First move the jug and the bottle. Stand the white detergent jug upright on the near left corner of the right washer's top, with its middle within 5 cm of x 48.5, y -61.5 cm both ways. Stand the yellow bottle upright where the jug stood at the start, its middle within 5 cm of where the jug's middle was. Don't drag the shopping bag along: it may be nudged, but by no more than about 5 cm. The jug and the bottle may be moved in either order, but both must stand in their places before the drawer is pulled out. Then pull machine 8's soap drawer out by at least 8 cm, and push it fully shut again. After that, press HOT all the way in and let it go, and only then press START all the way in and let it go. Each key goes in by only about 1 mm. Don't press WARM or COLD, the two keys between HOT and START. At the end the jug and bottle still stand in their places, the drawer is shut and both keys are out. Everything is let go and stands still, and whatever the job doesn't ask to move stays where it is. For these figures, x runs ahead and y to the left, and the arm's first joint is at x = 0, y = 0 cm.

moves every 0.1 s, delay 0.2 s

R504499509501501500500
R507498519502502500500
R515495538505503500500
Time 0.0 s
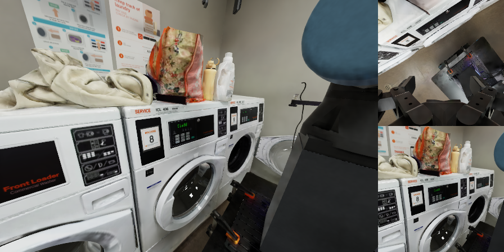C519 R516453361498600502599502515085

R522493555507505500500
R529491573510506499500
R535489587511508499500
R539488596512509499500
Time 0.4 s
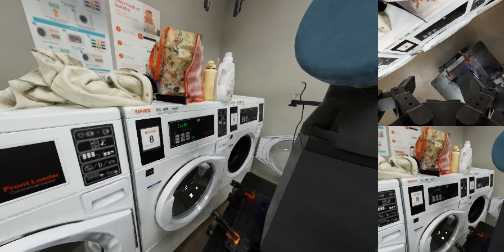C519 R519452369498600506599502513085

R542487602513509499500
R543487604513509499500
R544487606514509499500
R544487606514509499500
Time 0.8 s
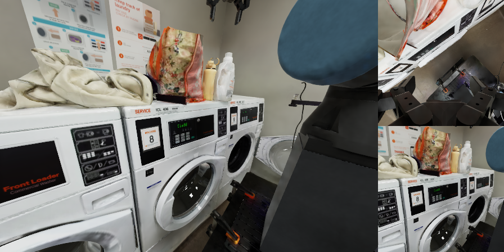C519 R527449391499599516600500506085

R545487606514510499500
R545487606513510499500
R545487606513510499500
R544487606513509499500
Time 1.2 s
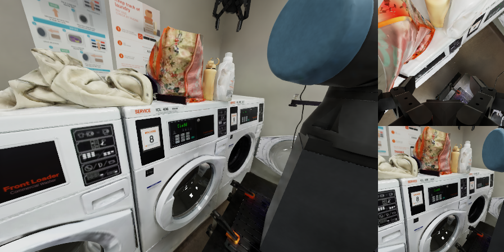C519 R539445419501596529600499498085

R544487605513509499500
R541488597512509499500
R538489589511508499500
R530492571509507499500
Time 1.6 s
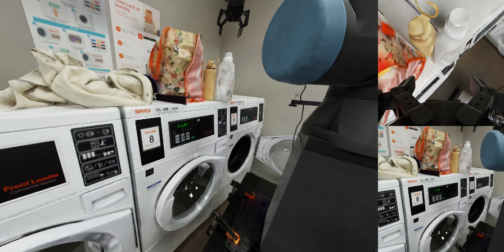C519 R547442441504593537600499491085

R524494555507505500500
R516497536505503500500
R511499522503502500500
R506500512
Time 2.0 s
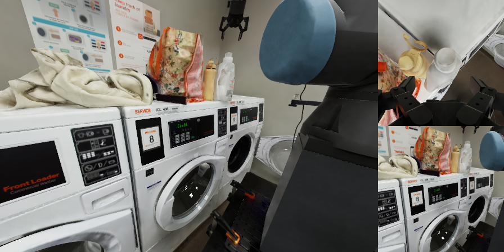C519 R555439461507589545599500485085

R504501506
R502501503
R502502502
R502502501
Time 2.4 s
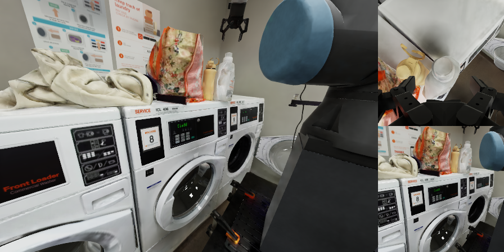C519 R557439464508588547599500484085

hold
hold
hold
hold
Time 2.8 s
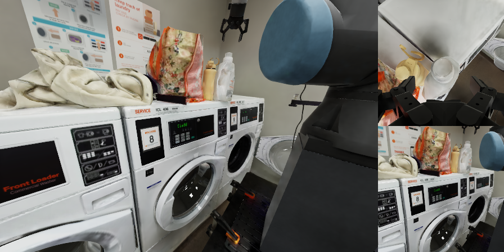C519 R557439464508588546599500484085

hold
R500508502
R500515505
R502531511
R503544516
R504551520
R504554522
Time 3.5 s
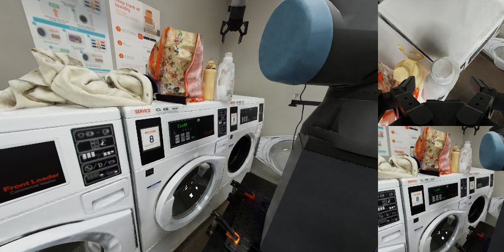C519 R558444466508588546599500484085

R503547520
R502539517
R502529513
R501522510
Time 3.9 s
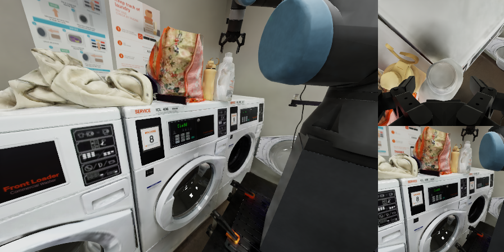C519 R559454470508588547599500483085

R501515506
R500509504
R500506502
R499503500
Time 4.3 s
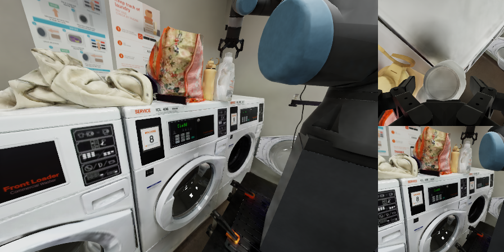C519 R559460473508588547599500483085

R499502500500500500460
R499502500500500500460
R499502500500500500460
hold
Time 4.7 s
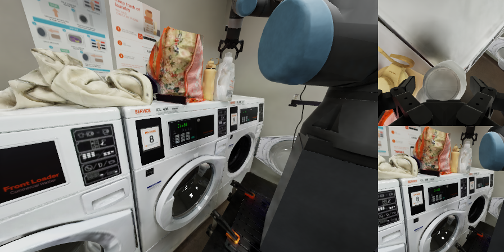C519 R559461473508588547599500483085

R499501500500500500460
R499500499500500500460
R499500499499500500460
R499500499499500500460
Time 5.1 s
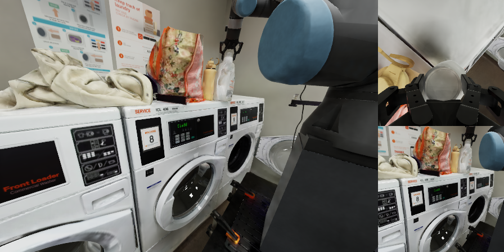C519 R559461473508588547599500483056

R503491500499500500460
R506483500
R519475514
R531468527
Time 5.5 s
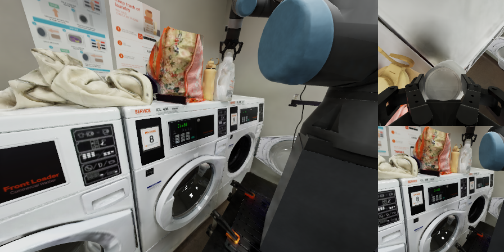C519 R559461473508589546599500483056

R545470550
R554476568
R556483584
R555488595
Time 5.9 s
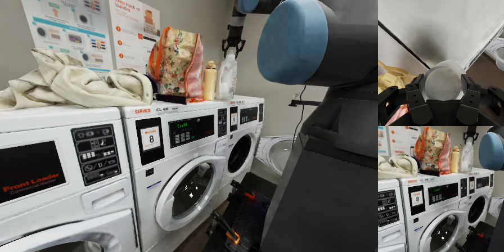C519 R566456480508589545599500484056

R547494594
R540499590
R529508569
R520515548
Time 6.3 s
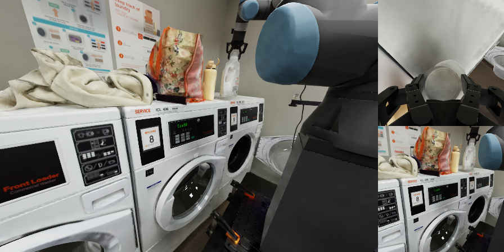C519 R578455502508589545599500483056

R513516529
R508514516
R506508509
R504503505
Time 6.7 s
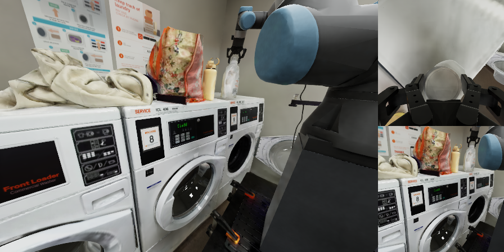C519 R582459512508589545599500483056

R504500503
R503500502
R503499502501500500528
R503499501501500500528
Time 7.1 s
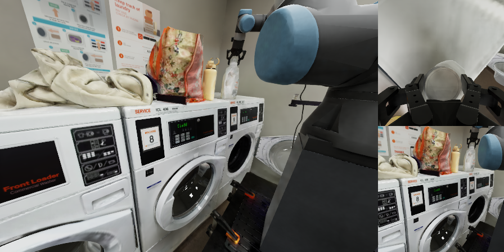C519 R583461514508589545599500484056

R503499501501500500528
R503499501501500500528
R502499501500500500526
R501499500500500500512
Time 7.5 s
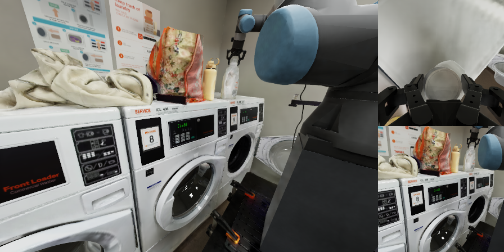C519 R583461514508588546599500484073

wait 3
R499490496
R498482492
R494465483
R490450475500501500500
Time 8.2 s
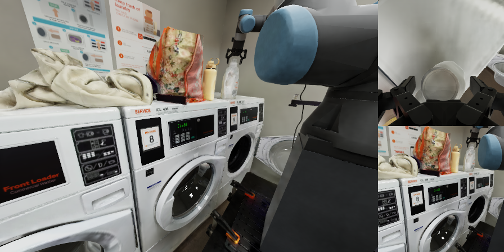C519 R583461514508589546599500484085

R470449464498506501500
R452452454497511502500
R432465448495517502500
R419476444494520503500
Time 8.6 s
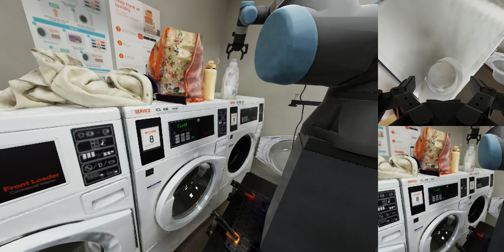C519 R580450508508589544598500481085

R411486442493522503500
R407491441492523503500
R406494441492523503500
R406496441492523503500
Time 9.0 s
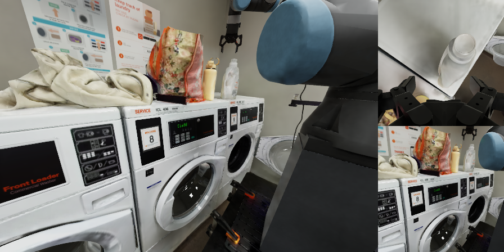C519 R561445495513592537594501465085

R414496446493522503500
R421495450494520503500
R437495460495516502500
R451495468496512502500
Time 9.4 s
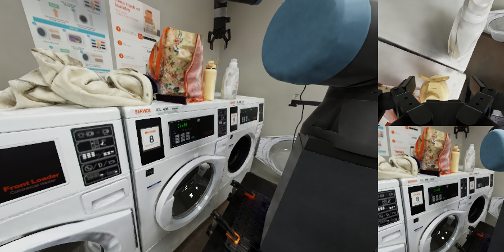C519 R539446482517595528585500447085

R467495479498508501500
R480497487499504500500
R488498493
R493498496
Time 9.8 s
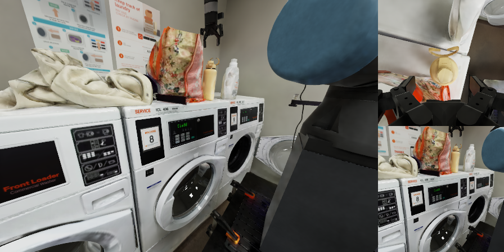C519 R528445475518596523580500439085

R496499498
R497499499
R498499499
hold
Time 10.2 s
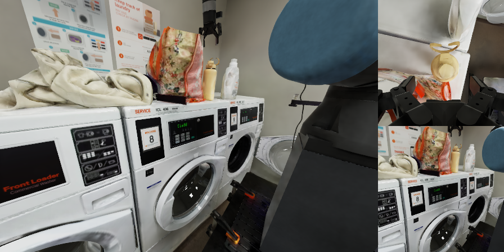C519 R527444474518596523579500439085

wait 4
R503508501500499500500
R506517502500498500500
R511536504500495500500
R516551506500492501500
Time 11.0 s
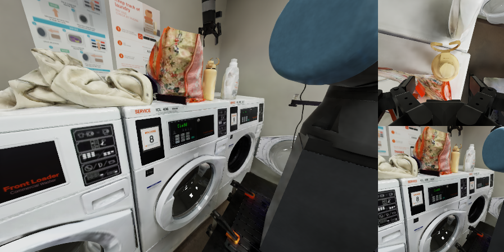C519 R527445474518596523580499439085

R518561508500492501500
R519565510500493501500
R516557510500495500500
R513549509
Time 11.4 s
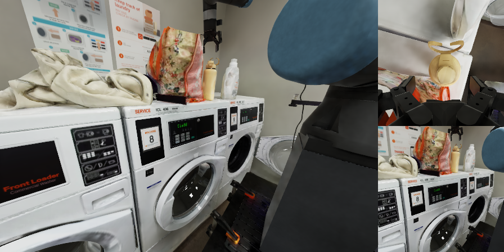C519 R530457476516596524583500444085

R509537507
R507529506
R505520504
R504514502
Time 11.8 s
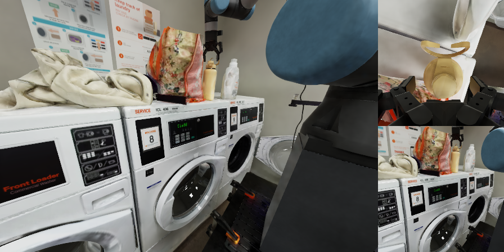C519 R532467478516595525585500447085

R503509501
R502507501
R502506500499500500460
R502505500499500500460
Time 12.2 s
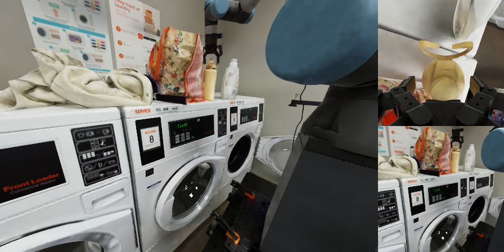C519 R533469478516595525585500447085

R502505500499500500460
R502503500
R501502500500501500460
R500501500500500500460
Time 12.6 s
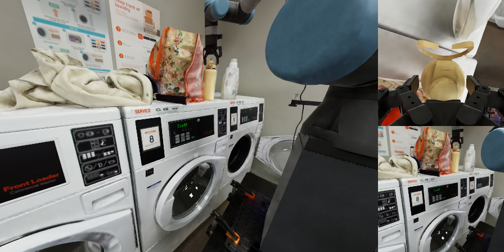C519 R533470478516596525585500447065

R500501500500500500460
R505492498500500500460
R510483496
R528479491
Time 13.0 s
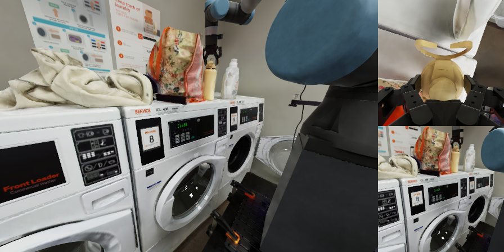C519 R533470478516596525585500447065

R544476486
R559478481
R569482478
R559493481
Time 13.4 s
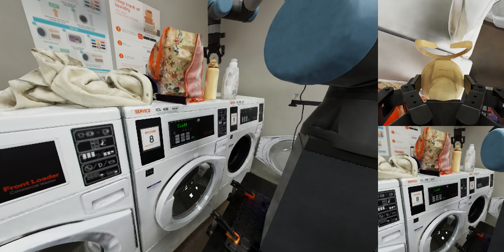C519 R541467476516596524585499447065

R548502485
R530506490
R517507494
R509504497
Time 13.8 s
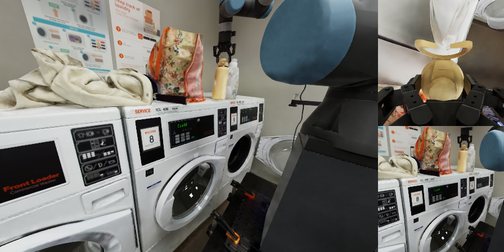C519 R554468472516596523585499447065

R504501499
R502498500
R501498499
R500497499501500500520
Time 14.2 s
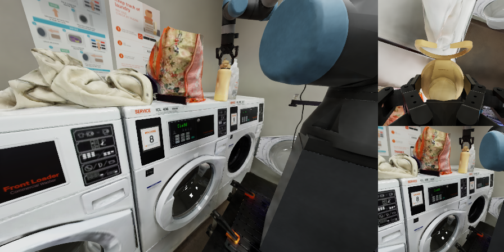C519 R557469471516596524585499447065

R500497499500500500520
R500497499500500500520
R500497499500500500520
R500497499500500500518
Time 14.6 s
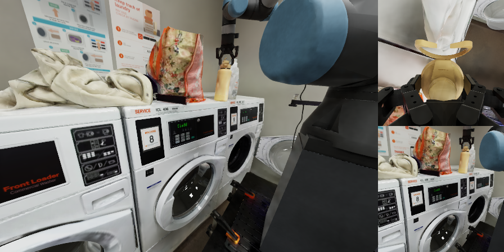C519 R557470471516596524585499447066

R499496500
R499496500
R499496500
R499496500
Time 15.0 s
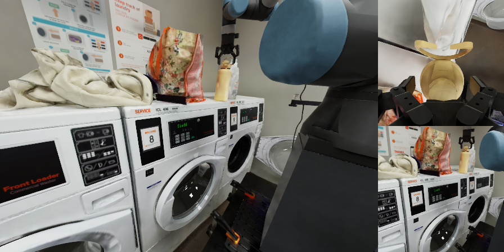C519 R557470471516596524585499447085

R499497500
R499498500
hold
hold
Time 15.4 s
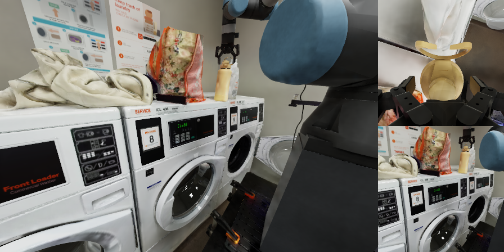C519 R557469471516596524585499447085

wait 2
R499491498
R497482495
R504470482502496500500
R512461470504491499500
R531471453508481497500
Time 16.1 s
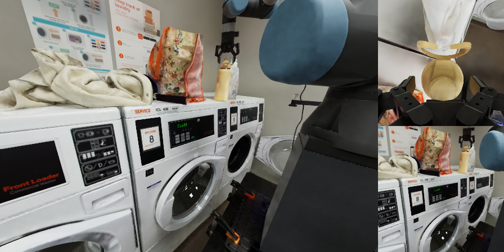C519 R556466470516596525585500447085

R549484439512473496500
R561505430515466496500
R567522425518462496500
R559547431519460498495
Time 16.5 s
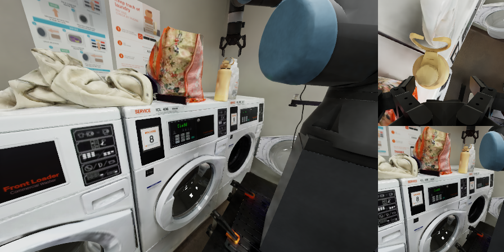C519 R564459459513593534592502462085

R549568438520459499495
R532587453519461502491
R517599466518464504491
R506607476516467506490
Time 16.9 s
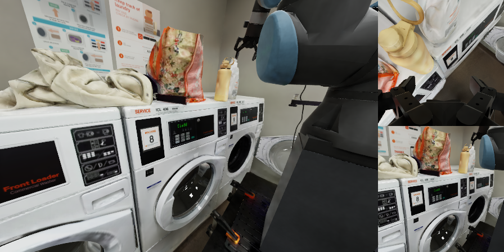C519 R578471443499586550600504495081

R499611482515469507491
R495613485514470508490
R493614486514470508491
R492614487513470509490
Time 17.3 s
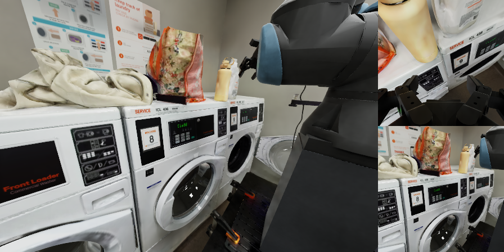C519 R579496439480579558597508524073

R492614487513471509491
R491615487513471509489
R491615487513471509491
R491615487513471509489
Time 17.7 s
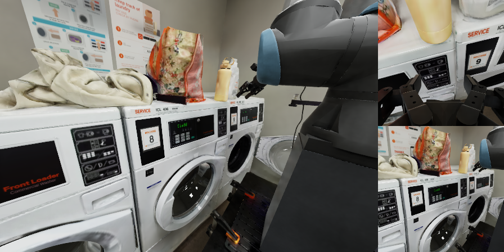C519 R578524436459570559587510548064

R492615487513471509491
R492616487514471509490
R492616487514471509491
R492616487513471510490
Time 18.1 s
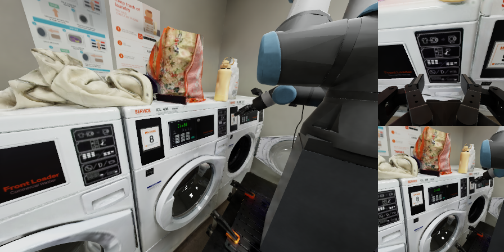C519 R576551434441561553571509569054

R492616487513472510491
R493607488512474509491
R493598489511476508492
R494578491509481507494
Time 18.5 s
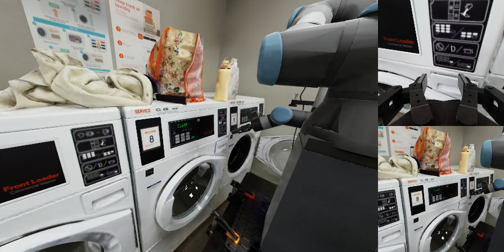C519 R574575432427552544554506584047

R495561492507485506495
R497541494504490504500
R498525495502494503500
R498514496501497502500
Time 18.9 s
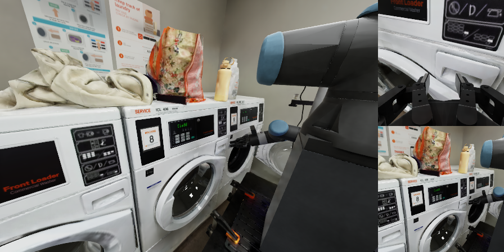C519 R573596430416544533537500593040

R499508497
R499505497
R499503497
R499502497
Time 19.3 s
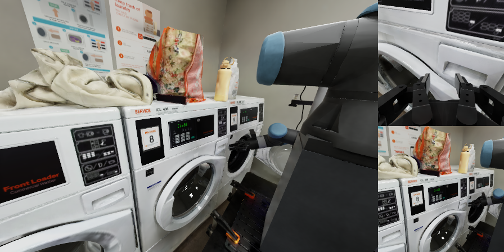C519 R573599430415542531535500594040

R499501498
hold
hold
hold
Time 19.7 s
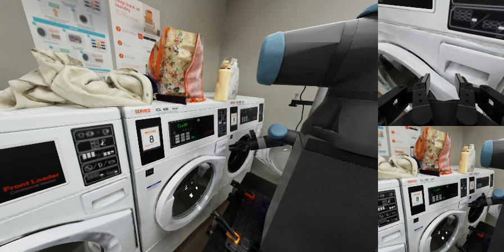C519 R572600429415542531535500594040

hold
R494504502
R488508504
R477516507
R467523510
R460525513
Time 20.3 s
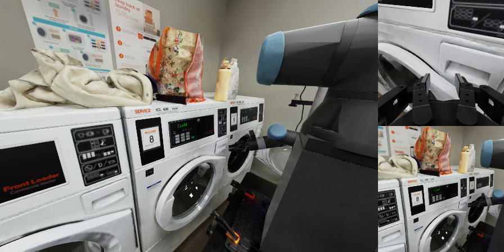C519 R571601429415542532535500594040

R457524515
R461519514
R466513512
R474508508
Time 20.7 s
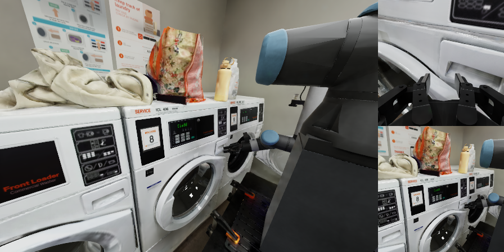C519 R562607432415542532535500594040

R479504505
R484503501
R486502498
R488502496
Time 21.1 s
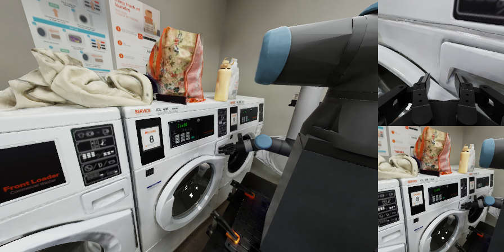C519 R556609434415542532535500594040

R489502495
R491501495
R493501496
R498501490
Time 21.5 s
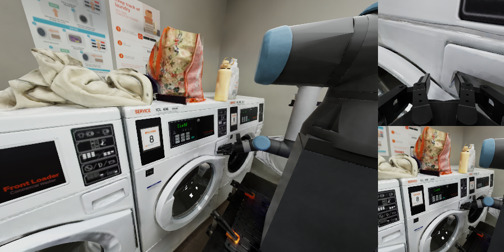C519 R554609434415542532535500594040

R502501485
R510501476
R516501468
R522501461
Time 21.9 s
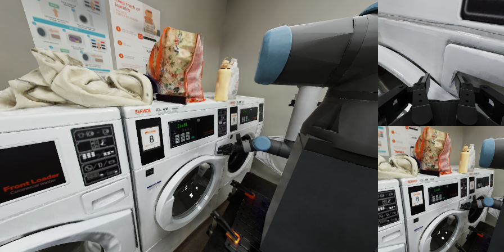C519 R555609433415542533536499593040

R525500457
R525500456
R525500457
R520500463
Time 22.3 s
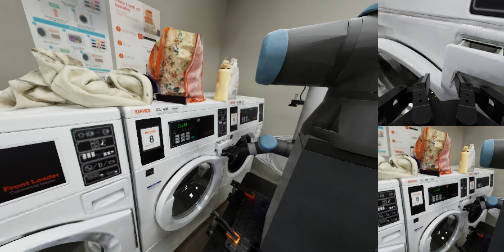C519 R561609426415542533536499593040

R516500468
R509500477
R504500483
R500500488
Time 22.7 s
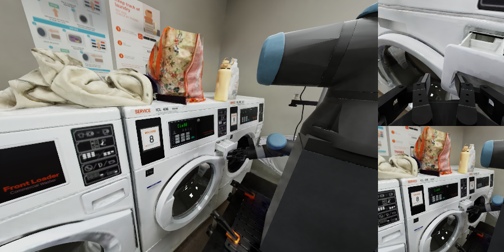C519 R568609417416542533536499593040

R497500492
R496500493
R495500494
R495500494
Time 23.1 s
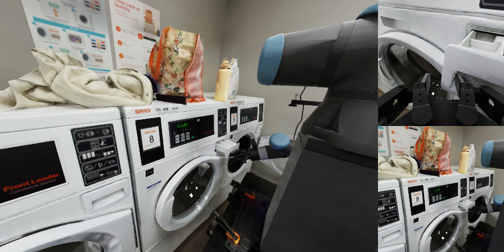C519 R569609416416542533536499593040

R495500494
R495500495
R495500495
R495500495
R495500495
R495500495
R495500495
R489500502
R483500509
R474500520
R466500530
R461500536
R458500540
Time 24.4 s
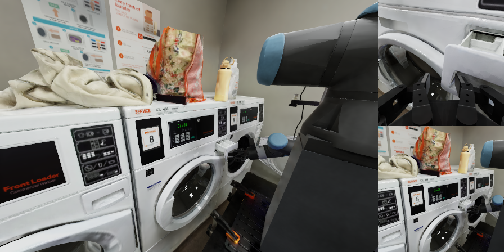C519 R566609419416542533536499593040

R462501535
R466501530
R473501521
R478501515
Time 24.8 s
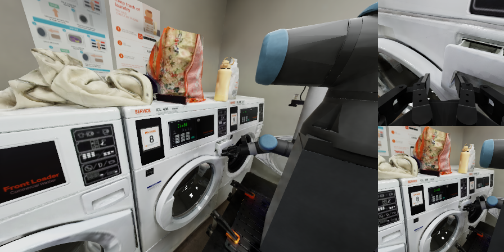C519 R558609429416542533536499593040

R483501509
R486501505
R489501502
R490501500
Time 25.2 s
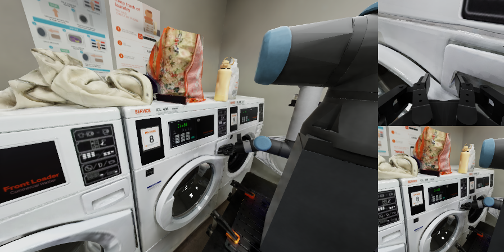C519 R555609433415542533536499593040

R491501499
R492501498
R492501497
R492500497
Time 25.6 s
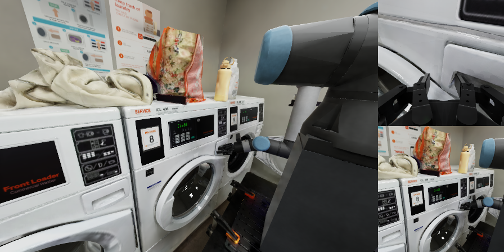C519 R554609434416542533536499593040

R492500497
R492500497
R492500497
R493500497
R493500497
R493500497
R493500497
R493500497
R493500497
R498500500
R504500504
R507499501
R511498498
R515495490
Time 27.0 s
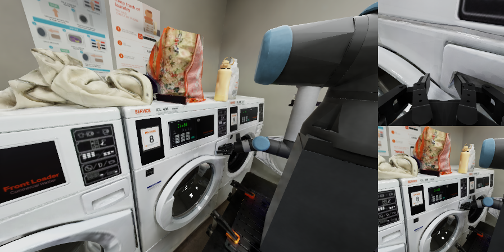C519 R554609434415542532536500593040

R517492483
R506485470500499499476
R494479460500499499476
R472467453500495498476
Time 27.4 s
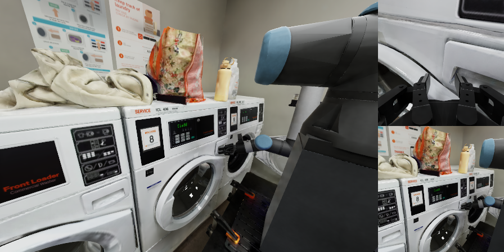C519 R557608431415542532535501594040

R454458449500491498490
R438450449500486497487
R427446449500482496500
R420446448500482496500
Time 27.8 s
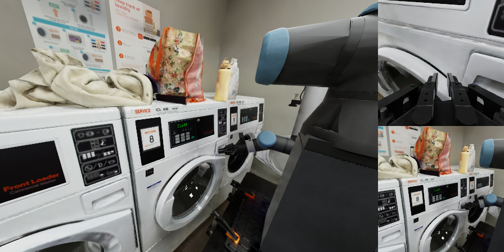C519 R550601419414543528531501595016

R416447447500483496500
R413452445500486497500
R412456443500489497500
R411462441501492498500
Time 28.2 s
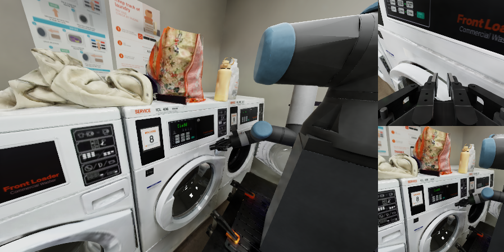C519 R533590409412545516519501598016

R411466440501495499500
R417471443501497499500
R423474446
R438479455
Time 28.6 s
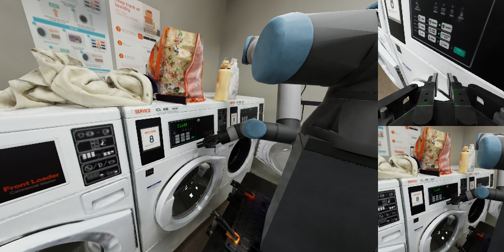C519 R509580394412547510511500599016

R451484464
R468489475
R480494484
R489497492
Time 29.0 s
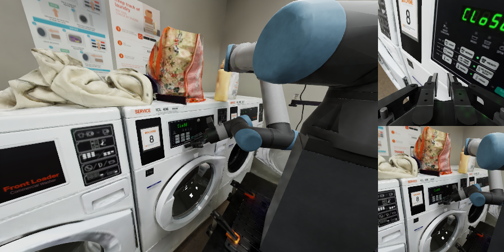C519 R495575384412547510511500599016

R494499496
R497500498
R498501499
hold
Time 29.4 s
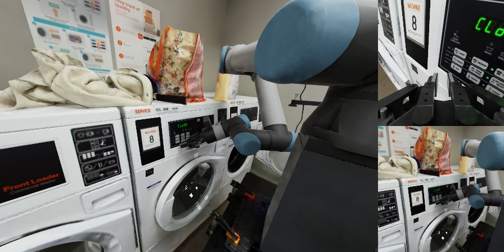C519 R493574382412547510511500599016

hold
hold
hold
hold
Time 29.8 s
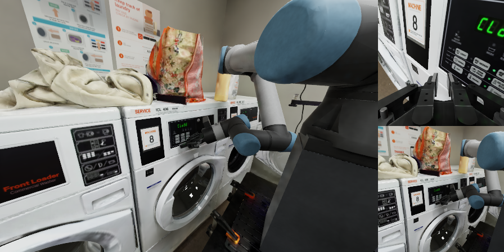C519 R492574382412547509511500599016

hold
R498500503
R494501506
R492502508
R491502509
R492501509
R493500508
R495500506
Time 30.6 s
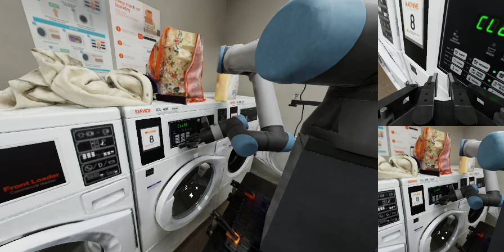C519 R491575383412547509510500599016

R496499505
R497499505
R497499505
R498498504
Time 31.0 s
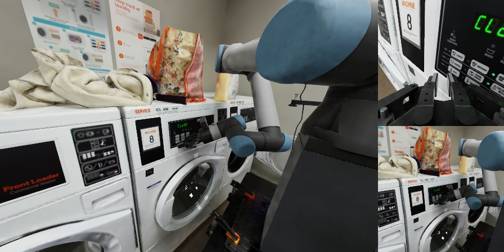C519 R489575384412547509510500599016

R498498503
R499498502
R499498502
R499498502
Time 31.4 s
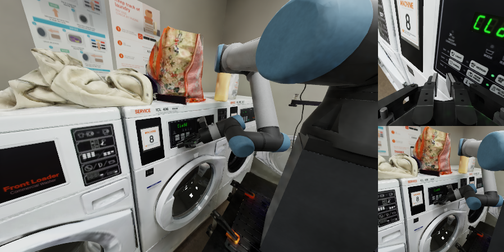C519 R489576384412547509511500599016

R499498502
R500498502
R500498501
hold
hold
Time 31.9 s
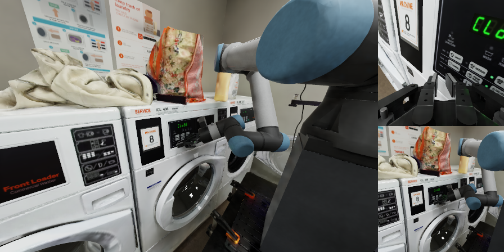C519 R489575385412547509510500599016

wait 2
R506498495
R511497489
R524497499
R534498510
R544499523
R551499534
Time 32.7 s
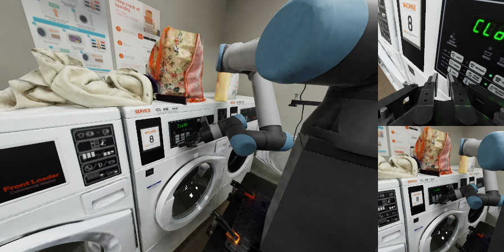C519 R492574384412547509510499599016

R552499539
R552499541
R538500536
R524501532
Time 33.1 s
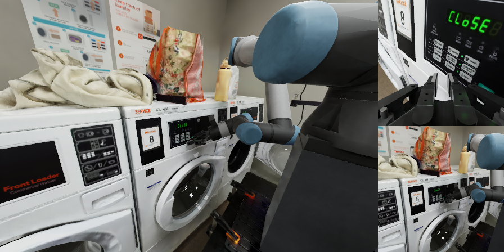C519 R504574393412547509510499599016

R512502523
R504503517
R501503511
R499502507
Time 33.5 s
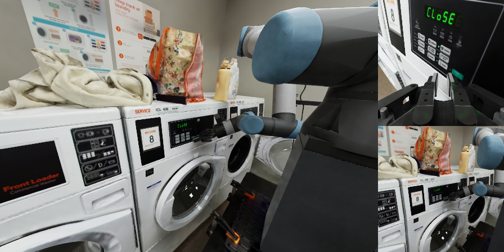C519 R509574400412547509510499599016

R499502504
R498502503
R499502502
R499501501
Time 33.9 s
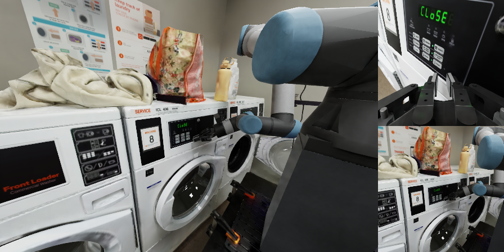C519 R509574401412547510511499599016

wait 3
R504500495
R509498489
R522492485
R533485483
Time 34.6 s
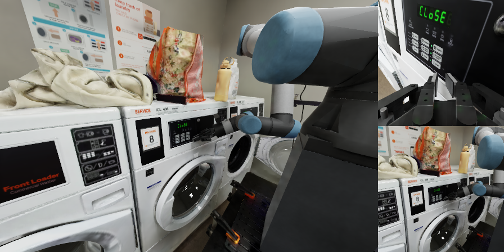C519 R509574401412547509510500599016

R542480485499500500540
R547477486499500500540
R542479489499500500540
R535481491500500501540
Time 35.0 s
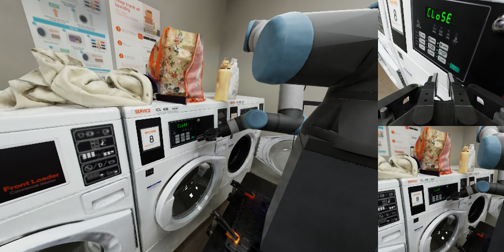C519 R516572398412547509510500599016

R524487493500500501540
R515492495500500500540
R508495497500500500531
R504498498500500500529
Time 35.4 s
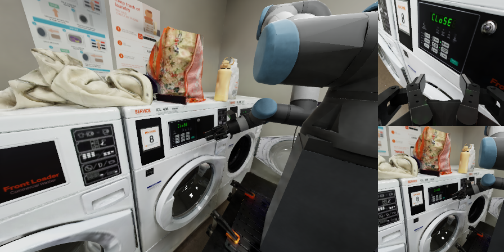C519 R525567396412547509510500599056

R502499498500500500522
R502499499500500500510
hold
hold
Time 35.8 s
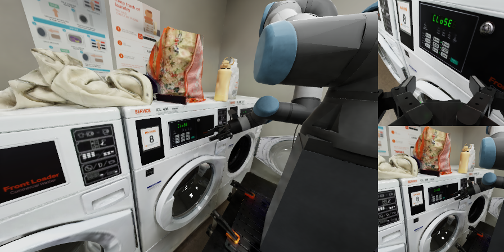C519 R526566396412547509510500600084

hold
hold
hold
hold
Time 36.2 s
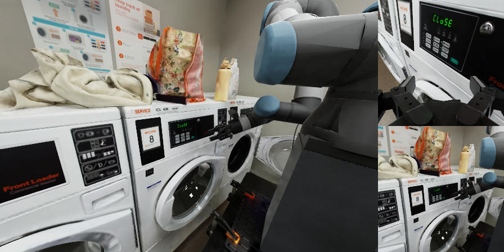C519 R526566396412547509510500600085

hold
hold
hold
hold
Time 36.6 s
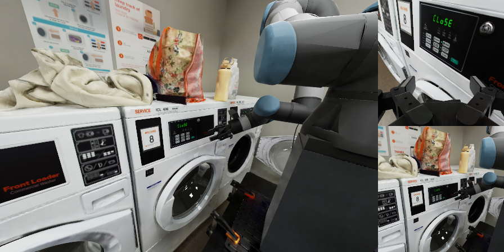C519 R526566396412547509510500600085

hold
hold
hold
hold
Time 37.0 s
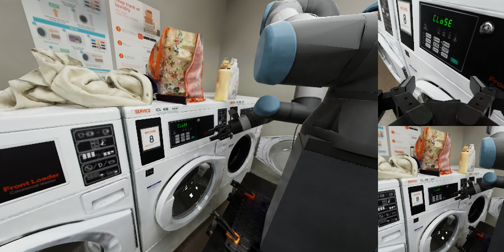C519 R526566396412547509510500599085

hold
hold
hold
hold
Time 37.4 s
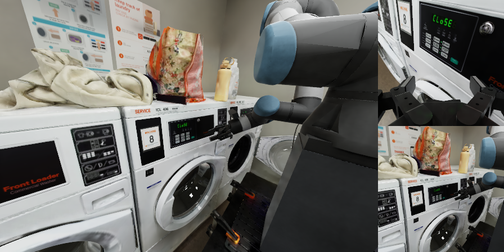C519 R526566396412547509510500599085

done
